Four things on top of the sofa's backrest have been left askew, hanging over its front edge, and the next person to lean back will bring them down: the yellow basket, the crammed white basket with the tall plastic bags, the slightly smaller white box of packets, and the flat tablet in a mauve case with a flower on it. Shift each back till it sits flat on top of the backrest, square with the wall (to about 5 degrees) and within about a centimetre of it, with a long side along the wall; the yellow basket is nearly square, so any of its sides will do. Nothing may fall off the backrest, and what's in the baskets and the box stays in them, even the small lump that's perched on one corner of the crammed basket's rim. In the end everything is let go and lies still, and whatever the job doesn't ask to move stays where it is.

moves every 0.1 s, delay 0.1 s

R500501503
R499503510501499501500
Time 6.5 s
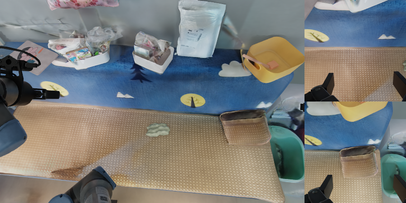C561 R626638316503586550600501492087 L398638339501587550600503491087

R497507520502497502500
R497511530503495503500
R499515539503494503500
R502519546504494504500
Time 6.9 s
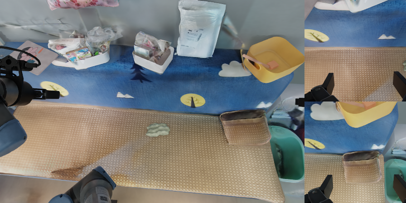C561 R626641324499585553600504496087 L398638339501587550600503491087

R506522550506493504500
R511525551508492503500
R517527550509491502500
R521529547510491502500
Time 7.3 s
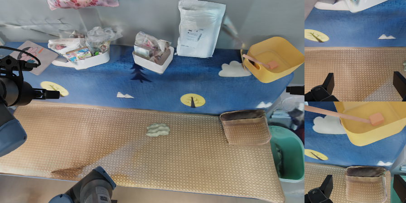C561 R629650344489579560599508507087 L398638339501587550600503491087

R526530542511491501500
R529530536511492500500
R530530529511492499500
R529528523510493498500
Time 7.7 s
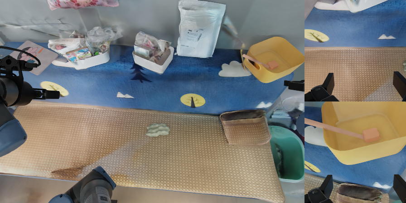C561 R638659357483571568598507518087 L398638339501587550600503491087

R527525516510494498500
R524520511508495498500
R519516506506496498500
R511510504503498498500
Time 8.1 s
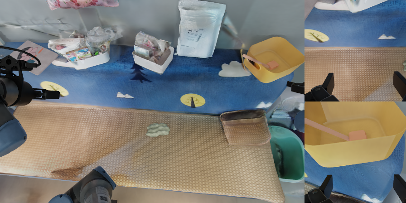C561 R648667363479563575597502526087 L398638339501587550600503491087

R505505501
hold
hold
hold
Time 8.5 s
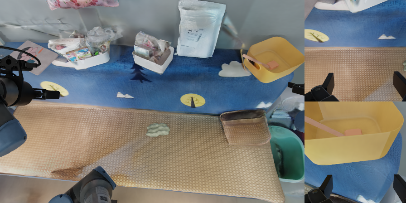C561 R650669363479562576596500527087 L398638339501587550600503491087

hold
R497498505
R494496510
R491493514
R494495509
R494496510
R494497511
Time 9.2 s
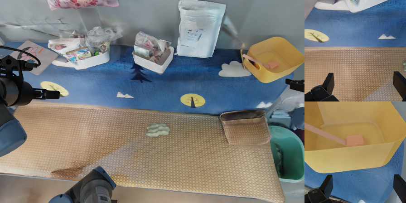C561 R647667367479562576596500527087 L398638339501587550600503491087

R495497511
R496498509
R497499510
R495499510500501501500
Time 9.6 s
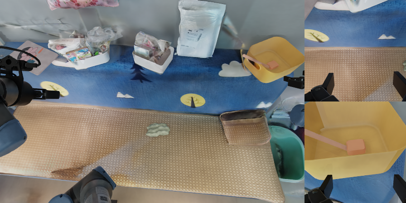C561 R646667370479562576596500527087 L398638339501587550600503491087

R494500508500502501500
R492499504501504500500
R491500502500506500500
R490499501500508500500
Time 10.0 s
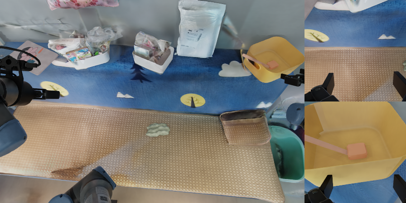C561 R644667373482562577597500522087 L398638339501587550600503491087

R489499501500509500500
R487499502501510500500
R486499502501511500500
R490498502500507500500
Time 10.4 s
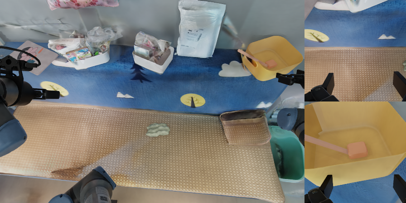C561 R640667374492561579600500510087 L398638339501587550600503491087

R491498502500507500500
R491499502500507500500
R489498503500508500500
R491498502500507500500
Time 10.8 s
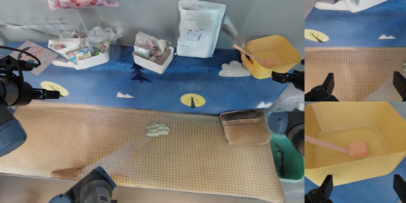C561 R637667374499562579600500502087 L398638339501587550600503491087

R492499502500507500500
R491499503501507500500
R493499502501505500500
R494498503500503500500
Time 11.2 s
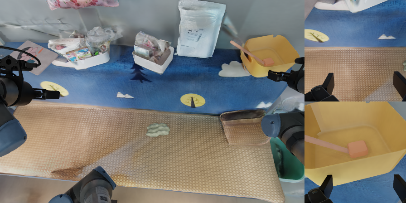C561 R634667375506562579600500493087 L398638339501587550600503491087

R495498503
R494499504500502500500
R495499503
R495499503
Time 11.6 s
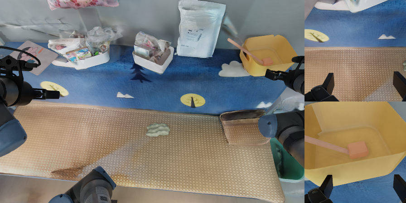C561 R632667376508562578600500490088 L398638339501587550600503491087

R496500503500501500500
R496500503
R497500503
R497499503
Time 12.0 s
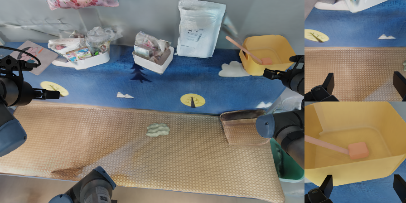C561 R631667377509562578599500489088 L398638339501587550600503491087

R497499503
R497499503
R497500502
R497499503
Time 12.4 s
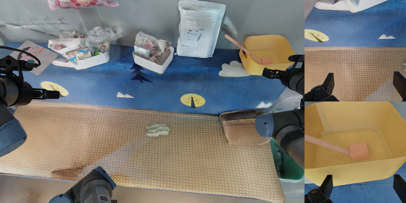C561 R631667378509562578599500489088 L398638339501587550600503491087

R497499503
R498499503
R497500502
R497499503
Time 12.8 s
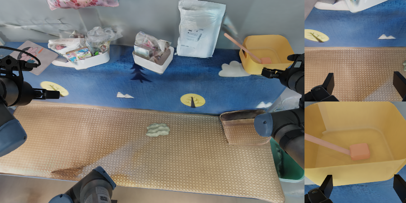C561 R630667378509562578599500489088 L398638339501587550600503491087

R497499503
R498499503
R498500502
R498499502
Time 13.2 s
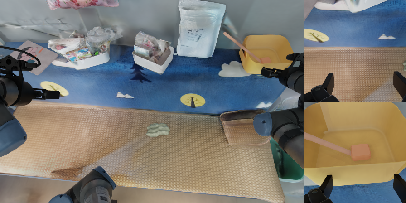C561 R629667379509562578599500489088 L398638339501587550600503491087

R498499501
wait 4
R499499501
R499499502
R498500502
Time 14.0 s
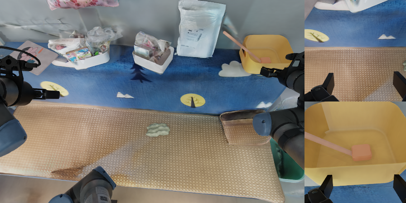C561 R629666380509562578599500489088 L398638339501587550600503491087

R499501502
R499501502
R500500502
R500500502
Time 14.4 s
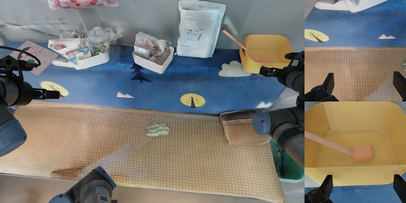C561 R628667380509562578599500489088 L398638339501587550600503491087

R499500502
R499500502
hold
R500500502
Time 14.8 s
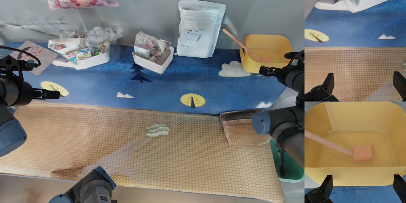C561 R628667381509562578599500489088 L398638339501587550600503491087

R500500500
hold
R500499499
R500500498
R500500497
R500500498
R499488488
R498477477
R497469468
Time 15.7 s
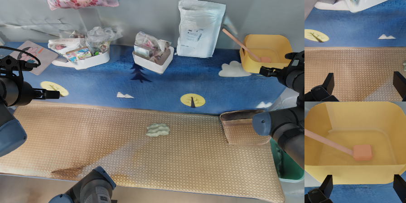C561 R628664378509562578599500489088 L398638339501587550600503491087

R497470469
R498481480
R499492491
hold
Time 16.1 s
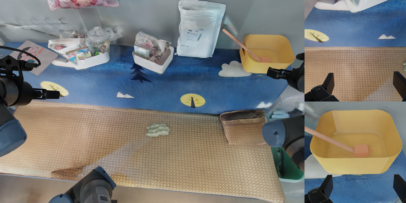C561 R627655369509561578599500489088 L398638339501587550600503491087

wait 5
L497500505501500499500
L488502520503501498500
L475505542506503496500
L460510561510504494500
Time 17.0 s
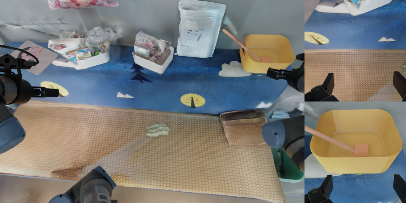C561 R627655369509561578599500489088 L395638343503585552600502491087

L446515574513505492500
L433520579516505492500
L423527578519506492500
L416532571521506493500
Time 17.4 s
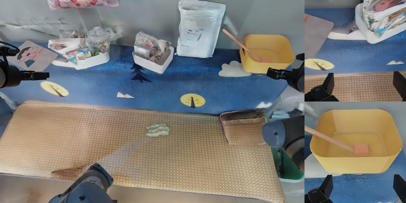C561 R627655369509561578599500489088 L372645374516572567598494483087

L413539560522506494500
L415543547523506495500
L419544532523505497500
L428545517522504497500
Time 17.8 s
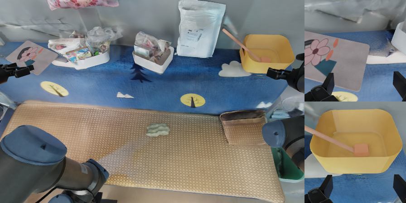C561 R627655369509561578599500489088 L342660394527548583596494473087

L439542506519503499500
L452537499517502499500
L466529496513501500500
L479519495508500500500
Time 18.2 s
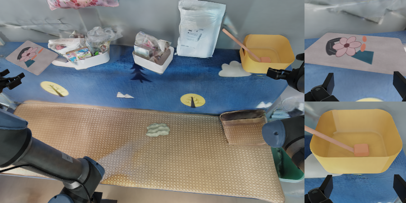C561 R627655369509561578599500489088 L324672395530530591595498469087

L491509497
L497502499
hold
hold
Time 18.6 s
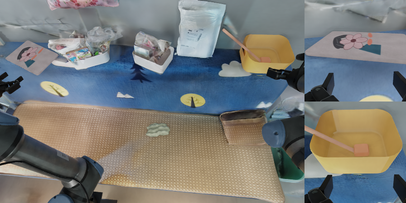C561 R627655369509561578599500489088 L321675394530526592595500469087

hold
L504502503
L509503506
L514505509
L511504507
L509503508
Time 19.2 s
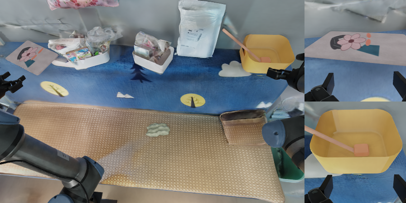C561 R627655369509561578599500489088 L323676396529526592595500470087

L509502510
L509502510
L507501510
L505501510
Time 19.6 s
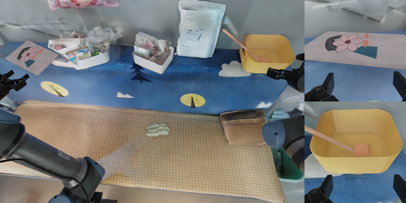C561 R627655369509561578599500489088 L326677399529526592595500470087

L506500511
L506500509
L507500507500498500500
L507500506500496500500
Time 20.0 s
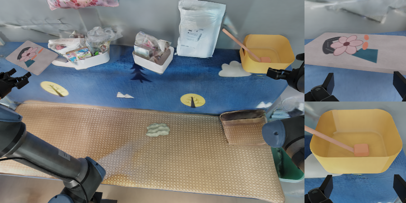C561 R627655369509561578599500489088 L328677402529526592595500470087

L508500506500495500500
L509501506500495500500
L511501507500493499500
L512501508500492499500
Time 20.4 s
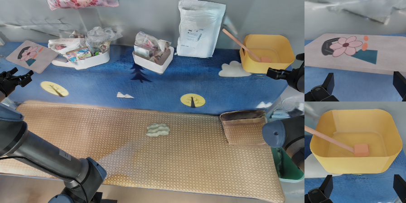C561 R627655369509561578599500489088 L330677404523526594597500476087

L512501509500491499500
L512501509500492500500
L511501510500494500500
L511501510499497500500
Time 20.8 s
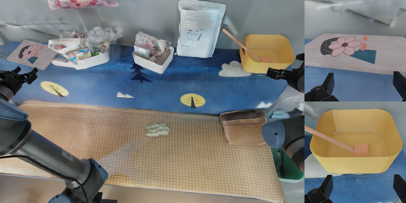C561 R627655369509561578599500489088 L334677407511526596599500488087

L509501509
L508500508
L507498508
L506499509
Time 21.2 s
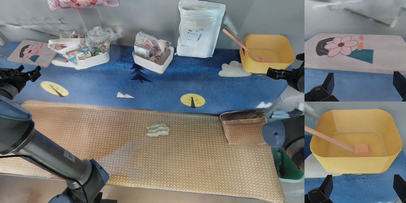C561 R627655369509561578599500489088 L336677410511526596599500489087

L506500508
L505500507
L505500506
L505499506
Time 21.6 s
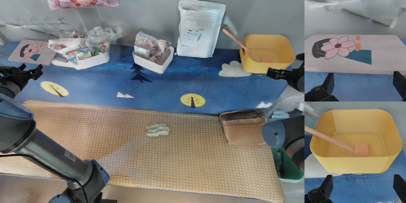C561 R627655369509561578599500489088 L338677412511526596599500489087

L505500506
L505500506
L504500505
L503500504
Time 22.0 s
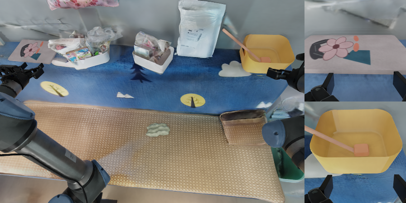C561 R627655369509561578599500489088 L339677414511526596599500489087

L503500504
L503500504
L503499504
L503499503
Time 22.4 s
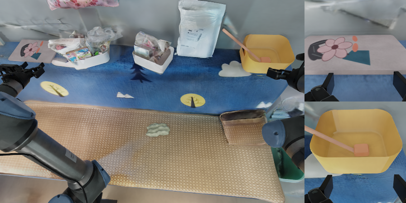C561 R627655369509561578599500489088 L339677415511526596599500489087

L503500504
L503500504
L503500504
L503499503
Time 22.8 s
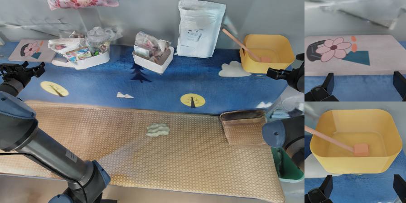C561 R627655369509561578599500489088 L340677416511526596599500489087

L503500503
L503500504
L503500504
L503500504
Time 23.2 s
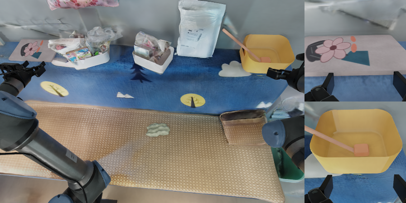C561 R627655369509561578599500489088 L340677417511526596599500489087

L502500502
L502500502
L502500501
L502499501
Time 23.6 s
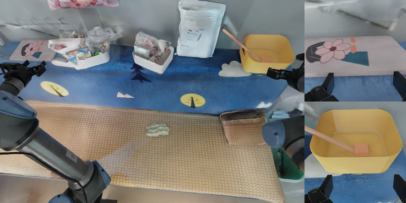C561 R627655369509561578599500489088 L340677417511526596599500489087

hold
L501500501
hold
L500499502
hold
L500500502
L500500500
L500500500
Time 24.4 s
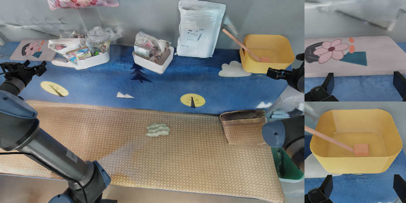C561 R627655369509561578599500489088 L341677418511526596599500489088

L501502498
hold
L499485484
L497469469
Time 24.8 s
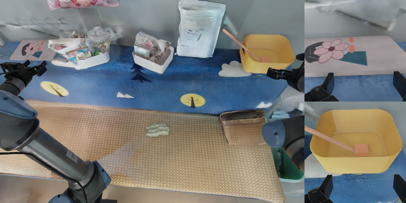C561 R627655369509561578599500489088 L341677417511526596599500489088

L496473472
L497489488
L498501499
L498501499
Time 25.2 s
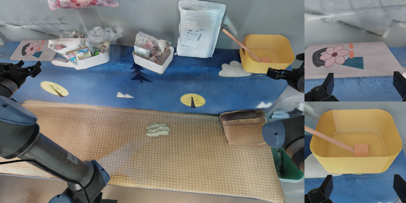C561 R627655369509561578599500489088 L341669410511526596599500489088

L498501499
L498501499
L498501499
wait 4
L504500496
L509500491499499500500
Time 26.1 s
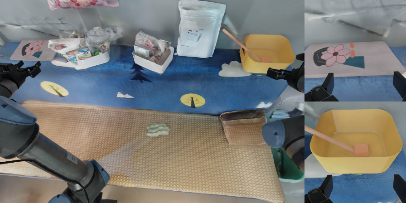C561 R627655369509561578599500489088 L341670410511526596599500489088

L512499488
L511498488499498500500
L510498490
L511498490499498500500
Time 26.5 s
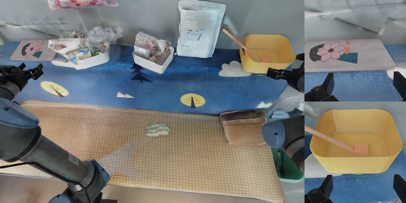C561 R627655369509561578599500489088 L344670406510528596600499490088

L512498491
L514498491498499500500
L516498492498499500500
L516498492
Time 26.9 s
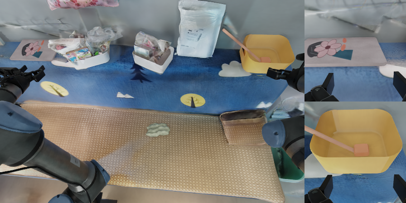C561 R627655369509561578599500489088 L349670402508530595600499492088

L516499491499499500500
L516498491499499500500
L514498493
L513498495499499500500
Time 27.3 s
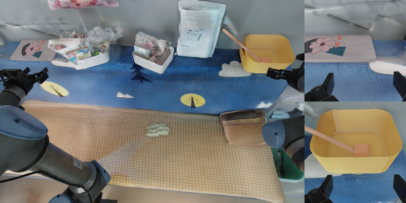C561 R627655369509561578599500489088 L353669398506531595600499494088

L515499495
L517499494499498500500
L517499493
L517498493498498500500
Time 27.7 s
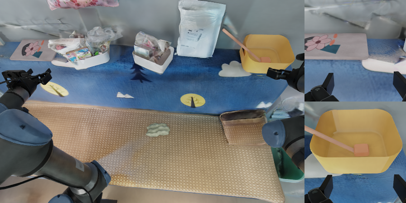C561 R627655369509561578599500489088 L357670396504532595600498496088

L517498493
L518498494498499500500
L514499496
L514498496499499500500
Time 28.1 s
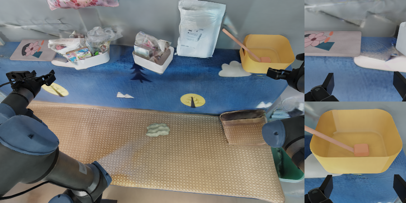C561 R627655369509561578599500489088 L362669394503534594600498498088

L515499496
L518498495499499500500
L518499496499499500500
L518498496499498500500
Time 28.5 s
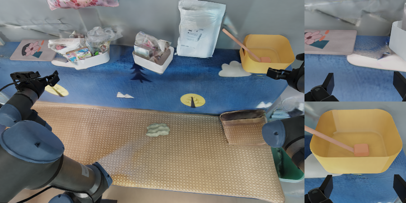C561 R627655369509561578599500489088 L367669392501535594600498499088

L518499496499498500500
L518498495
L514499496499500500500
L514499497499499500500
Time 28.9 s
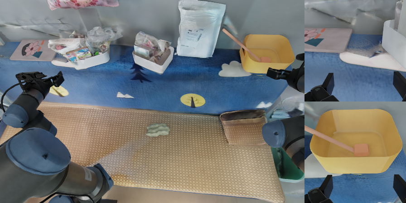C561 R627655369509561578599500489088 L373669390499537593600498502088

L515499498
L519499498498499500500
L518498498498499500500
L519498497
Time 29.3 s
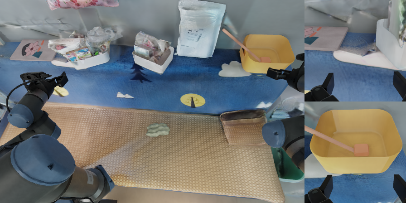C561 R627655369509561578599500489088 L378669389498538592600498503088

L518499497499498500500
L519499497
L514499498
L514498499499500500500
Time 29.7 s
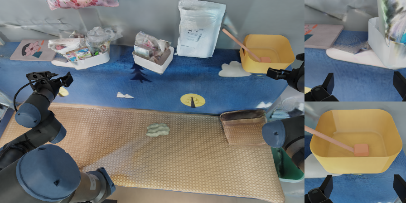C561 R627655369509561578599500489088 L383669388496540592600498505088

L515498499499499500500
L519498499498499500500
L518498499499498500500
L518499500
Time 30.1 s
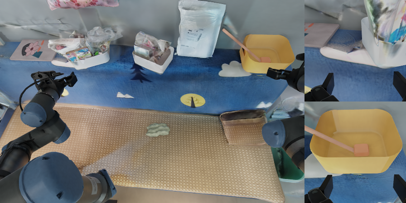C561 R627655369509561578599500489088 L389669387494542591600498507088

L518498500499499500500
L518499499499499500500
L514498499
L514498501499499500500
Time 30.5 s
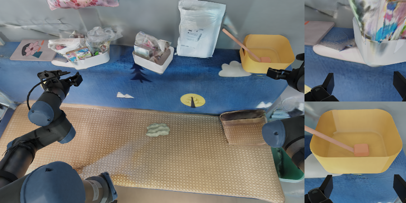C561 R627655369509561578599500489088 L395669387492543590600498509088

L515498501
L519498502499499500500
L518497501499498500500
L519497502
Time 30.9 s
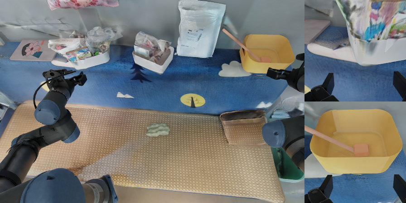C561 R627655369509561578599500489088 L400669387491545589599499511088

L518498502499499500500
L518498502499499500500
L514498501
L514498502
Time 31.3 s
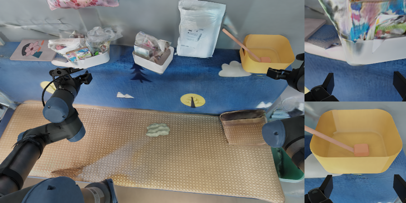C561 R627655369509561578599500489088 L405669387489546588599499513088

L515498503499499500500
L518497505
L517498504499498500500
L515498504
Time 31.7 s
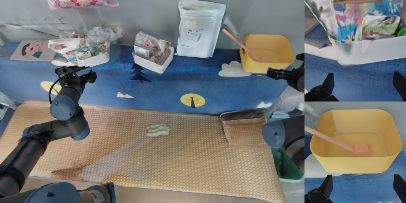C561 R627655369509561578599500489088 L410668388488547587599499514088

L514498503499499500500
L513498503
L512499503
L511499502499499500500
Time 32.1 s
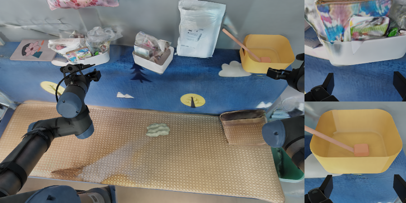C561 R627655369509561578599500489088 L414668389487548587599499516088

L509498502
L509498502
L508498503
L508498503
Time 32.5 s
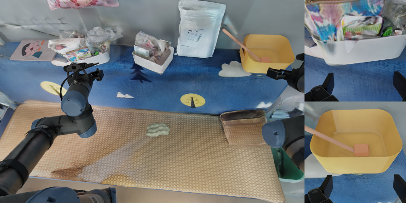C561 R627655369509561578599500489088 L417668390486549586599499517088

L507498503
L507498503500499500500
L507498503
L506498502
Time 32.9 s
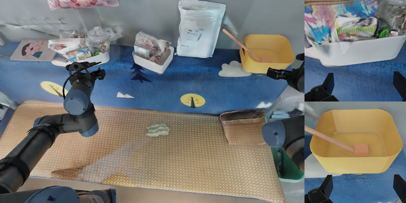C561 R627655369509561578599500489088 L419668391485549586598500517088

L505498501
L505498501
L505498502
L505499502499500500500
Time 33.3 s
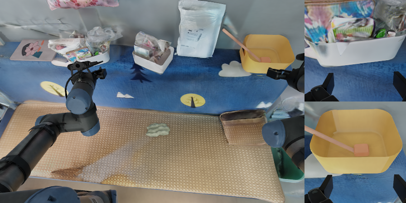C561 R627655369509561578599500489088 L420668391485549586598500518088

L505498502
L505498501
L505498501
L504498501
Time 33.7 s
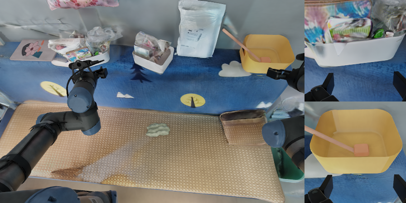C561 R627655369509561578599500489088 L421668391484550585598500518088

L505498502
L504498502
L505499502
L504498501
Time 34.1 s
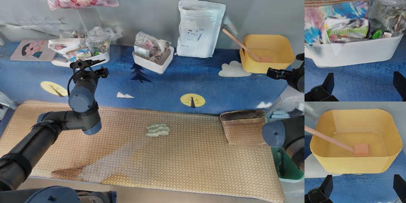C561 R627655369509561578599500489088 L422668392484550585598500518088

L504498501
L503498501
L503498500
L502497500
L502498500
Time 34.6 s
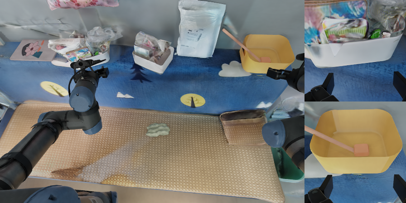C561 R627655369509561578599500489088 L423668392485550585598500518088

L501499500
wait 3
L499504504
L497508508
L495512510500499500500
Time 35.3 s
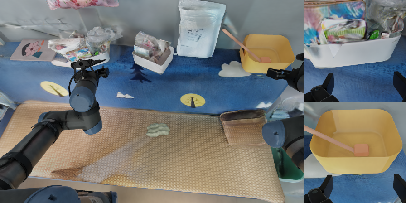C561 R627655369509561578599500489088 L423669393485550585598500518088

L495508507
L494507508
L494507510
L494507509
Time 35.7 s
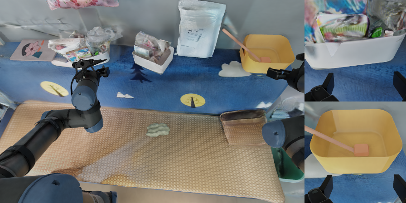C561 R627655369509561578599500489088 L422672396484550585598500518088

L495505508
L495503509
L495503510
L495502509
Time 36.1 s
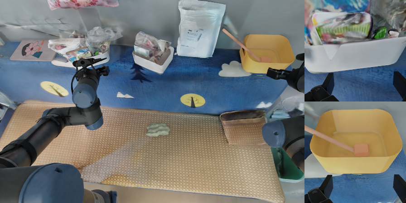C561 R627655369509561578599500489088 L421673400484550585598500518088

L495501508
L495501507
L494500505499501500500
L494499503499502500500
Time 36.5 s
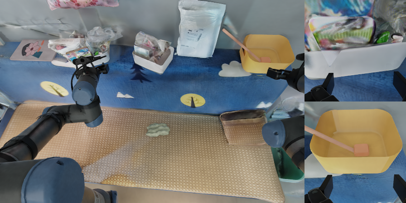C561 R627655369509561578599500489088 L420673402485550585598500518088

L493498503500503500500
L494498503500503500500
L493497504500504500500
L492498504499505500500
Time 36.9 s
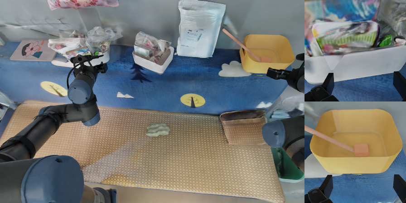C561 R627655369509561578599500489088 L419673403489551586599499513088

L491496505500506500500
L490496505500507500500
L490495506500507500500
L490495506500507500500
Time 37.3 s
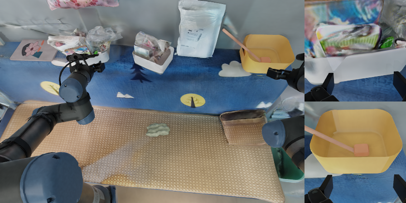C561 R627655369509561578599500489088 L417672405495551586600499506088

L491497507500507500500
L490498507500508500500
L490500507500508500500
L490501507500507500500
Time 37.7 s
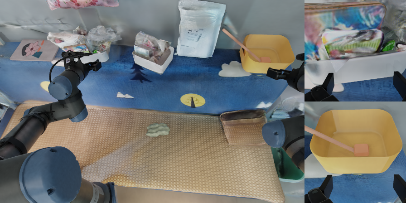C561 R627655369509561578599500489088 L414670407504550586600499496088

L493501505500504500500
L494501505
L494501504
L493501506500501500500
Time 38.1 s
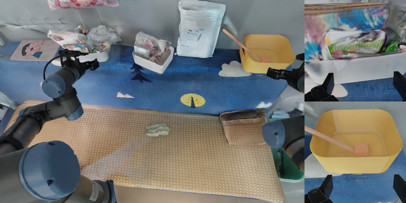C561 R627655369509561578599500489088 L413670409509550586600499490088

L493501505
L494501505
L495501504
L495501504
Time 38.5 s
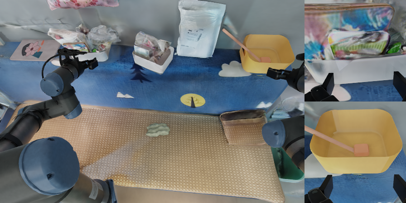C561 R627655369509561578599500489088 L412670411510550586599499489088

L495501503
L494502503
L495501503
L495501503
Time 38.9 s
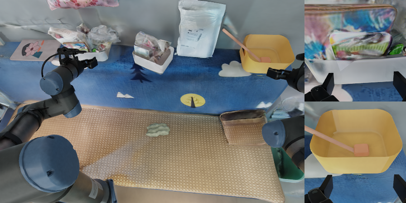C561 R627655369509561578599500489088 L411670412510550586599499489088

L496501503
L496502503
L497501503
L497501503
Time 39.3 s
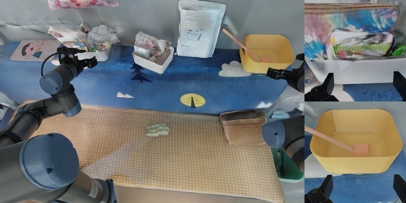C561 R627655369509561578599500489088 L410670413510550586599499489088

L497501503
L497501503
L497500502
L497501502
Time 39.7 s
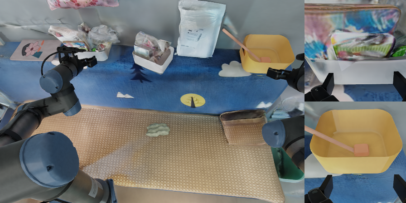C561 R627655369509561578599500489088 L410670414510550586599499489088

L497501503
L497501503
L498501501
L498502500
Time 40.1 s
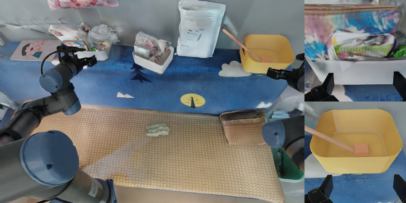C561 R627655369509561578599500489088 L410670415510550586599499489088

L498501500
L498501500
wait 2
L498486486
L497471472
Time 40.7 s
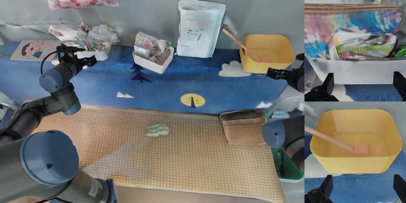C561 R627655369509561578599500489088 L409670415510550586599499489088

L498473476
L499488490
hold
hold
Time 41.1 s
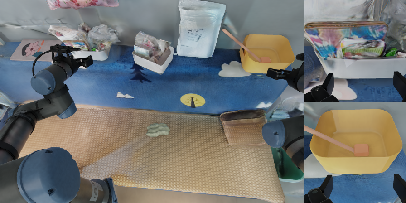C561 R627655369509561578599500489088 L408663408510550586599499489088

hold
L511500500500501500500
L539503497498505500500
L579507492496510501500
L612511483495515501500
L629511472495517501500
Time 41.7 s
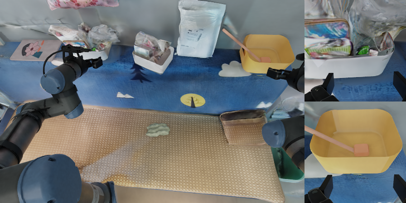C561 R627655369509561578599500489088 L426665406516553583598499482088

L631511461494518501500
L619512454494516502500
L595509456496514502500
L561505468498509502500
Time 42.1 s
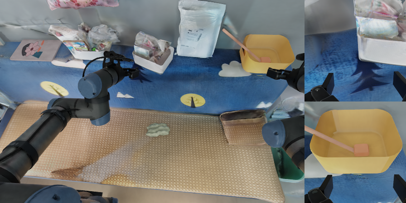C561 R627655369509561578599500489088 L470669392531559574592499462088

L528502484499504501500
L509501495
L502499499
L502499499
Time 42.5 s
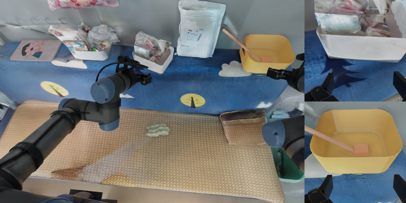C561 R627655369509561578599500489088 L481670386534561572590500457088

L502499499
L502499499
L502499499
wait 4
L503499505
L506498511
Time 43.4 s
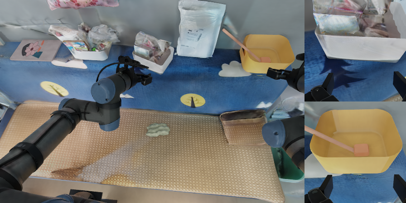C561 R627655369509561578599500489088 L481670386535560572590500457088

L509499514
L506501509
L506502509
L506502511
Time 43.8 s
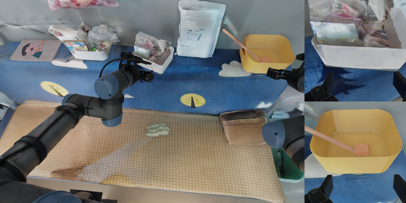C561 R627655369509561578599500489088 L484669390535560572590500457088

L505501510
L504502508
L504502508
L505502508
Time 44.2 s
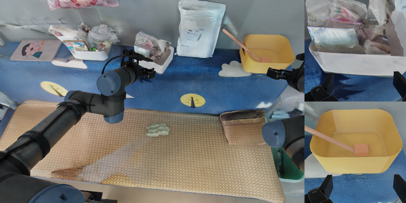C561 R627655369509561578599500489088 L486669393535560572590500457088

L505501507500498500500
L506502505500496500500
L507502505500494500500
L508502504499493500500
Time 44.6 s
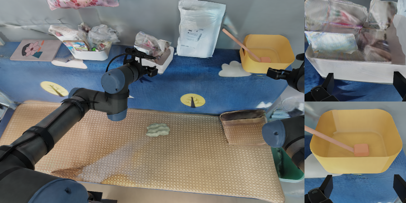C561 R627655369509561578599500489088 L488669395532560573592500460088

L508502505499492500500
L506502503499495500500
L505503503500495500500
L505502504500495500500
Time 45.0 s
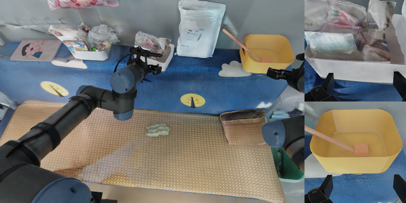C561 R627655369509561578599500489088 L490669397526560575595500467088

L506502505500494500500
L504502504499495500500
L504503503499496500500
L504502503499496500500
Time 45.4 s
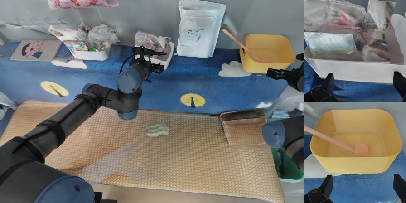C561 R627655369509561578599500489088 L492669398521560577596500474088

L504502503500496500500
L504502503500496501500
L503503502500496501500
L503503502499497500500
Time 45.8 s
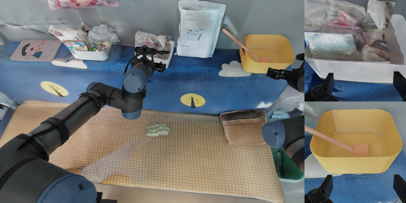C561 R627655369509561578599500489088 L493669399517560578598500479088

L502503501
L502502502499498500500
L502502501
L502502502500498500500
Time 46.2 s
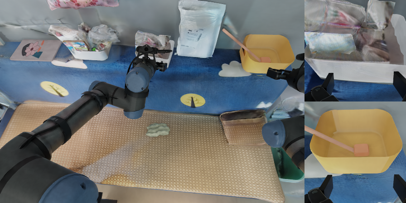C561 R627655369509561578599500489088 L494669400515560578598500482088

L502503502500498500500
L503502502
L503502501500497501500
L502502501
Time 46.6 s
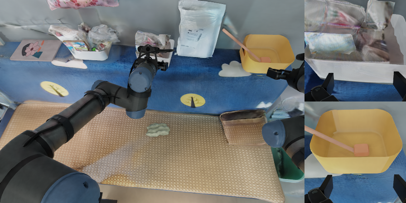C561 R627655369509561578599500489088 L495669400513560579599500484088

L502502501499497500500
L502502502
L502502502499497500500
L502503501
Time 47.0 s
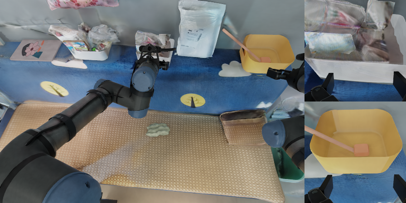C561 R627655369509561578599500489088 L496669401511560579599500487088

L501503500
L500503500
L500502500
L500502500
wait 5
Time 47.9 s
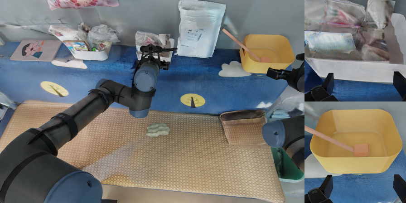C561 R627655369509561578599500489088 L496669401509561579599500488088

hold
L501500501
L501500502
L502500502
L502500502
L503499502
L502499501
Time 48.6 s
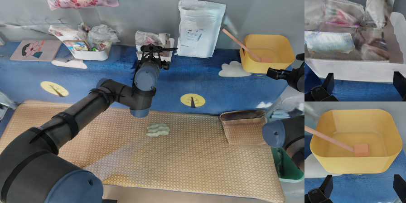C561 R627655369509561578599500489088 L497670402509561579599500488088

L502499501
L502499501
L503499502501499500500
L503499502
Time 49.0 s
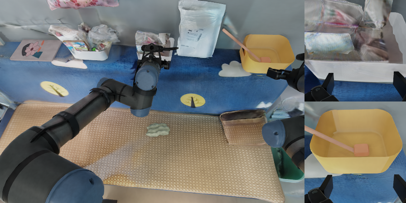C561 R627655369509561578599500489088 L497670402509561579599500489088

L503499502
L502499501
L502499501
L502499502
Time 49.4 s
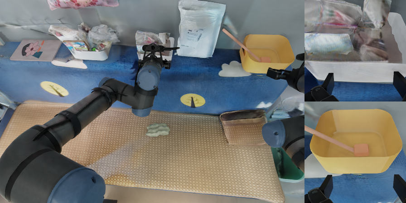C561 R627655369509561578599500489088 L498670402508560579599500489088

L502499502
L502499502
L502499502
L503499502
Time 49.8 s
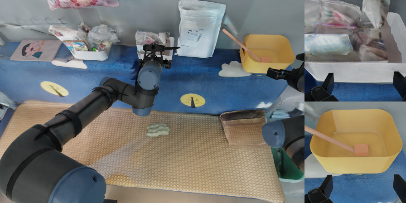C561 R627655369509561578599500489088 L499670403509560579599500489088

L502499502
L502499502
L501499503
L501499503
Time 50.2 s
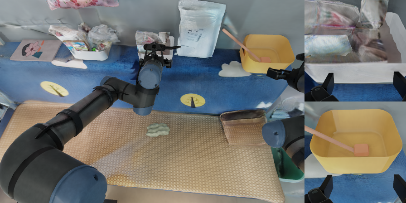C561 R627655369509561578599500489088 L499670404509560579599500489088

L501499503
L501499503
L501499502
L500499502
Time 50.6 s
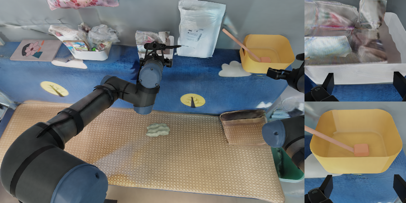C561 R627655369509561578599500489088 L500670405509560579599500489088

hold
L500499502
L500500502
L500499502
L500499502
L500499502
L500499503
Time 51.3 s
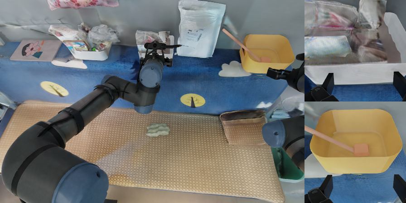C561 R627655369509561578599500489088 L500670405509560579599500489088

L499499502
L499499503
L499500502
L499500503
L499499502
L500499503
L500499502
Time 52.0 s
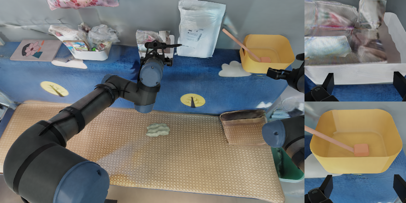C561 R627655369509561578599500489088 L500670406509560579599500489088

L500499503
hold
L500500502
L500500502
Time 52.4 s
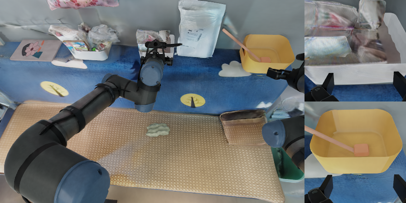C561 R627655369509561578599500489088 L501670407509560579599500489088

L500500502
L500500502
L500500502
L501500502
L500500500
hold
L500500499
L500500498
L500500497
L500499496
L501498497
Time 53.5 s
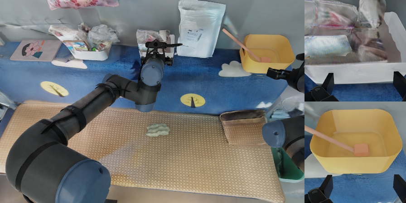C561 R627655369509561578599500489088 L501670407508560579599500489088

L500487487
L499477476
L498468467
L498469468
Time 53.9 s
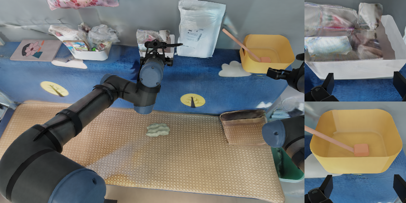C561 R627655369509561578599500489088 L500665402508560579599500489088

L499480479
L500492490
hold
hold
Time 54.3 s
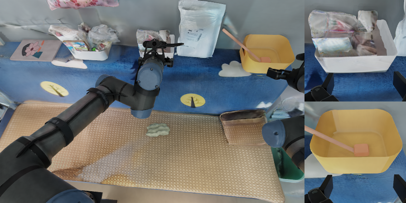C561 R627655369509561578599500489088 L500658395508560579599500489088

hold
hold
hold
hold
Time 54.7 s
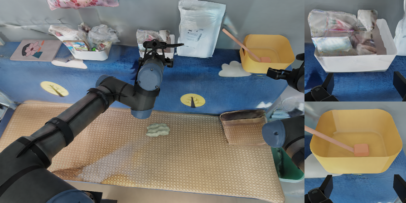C561 R627655369509561578599500489088 L500659395508560579599500489088

hold
hold
hold
hold
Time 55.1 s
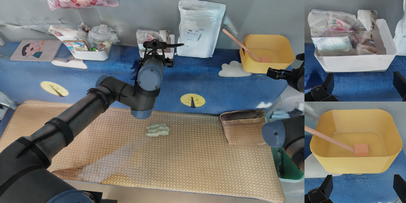C561 R627655369509561578599500489088 L500658395509560579599500489088

hold
hold
hold
hold
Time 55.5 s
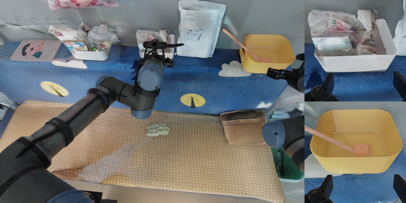C561 R627655369509561578599500489088 L500658395509560579599500489088

done
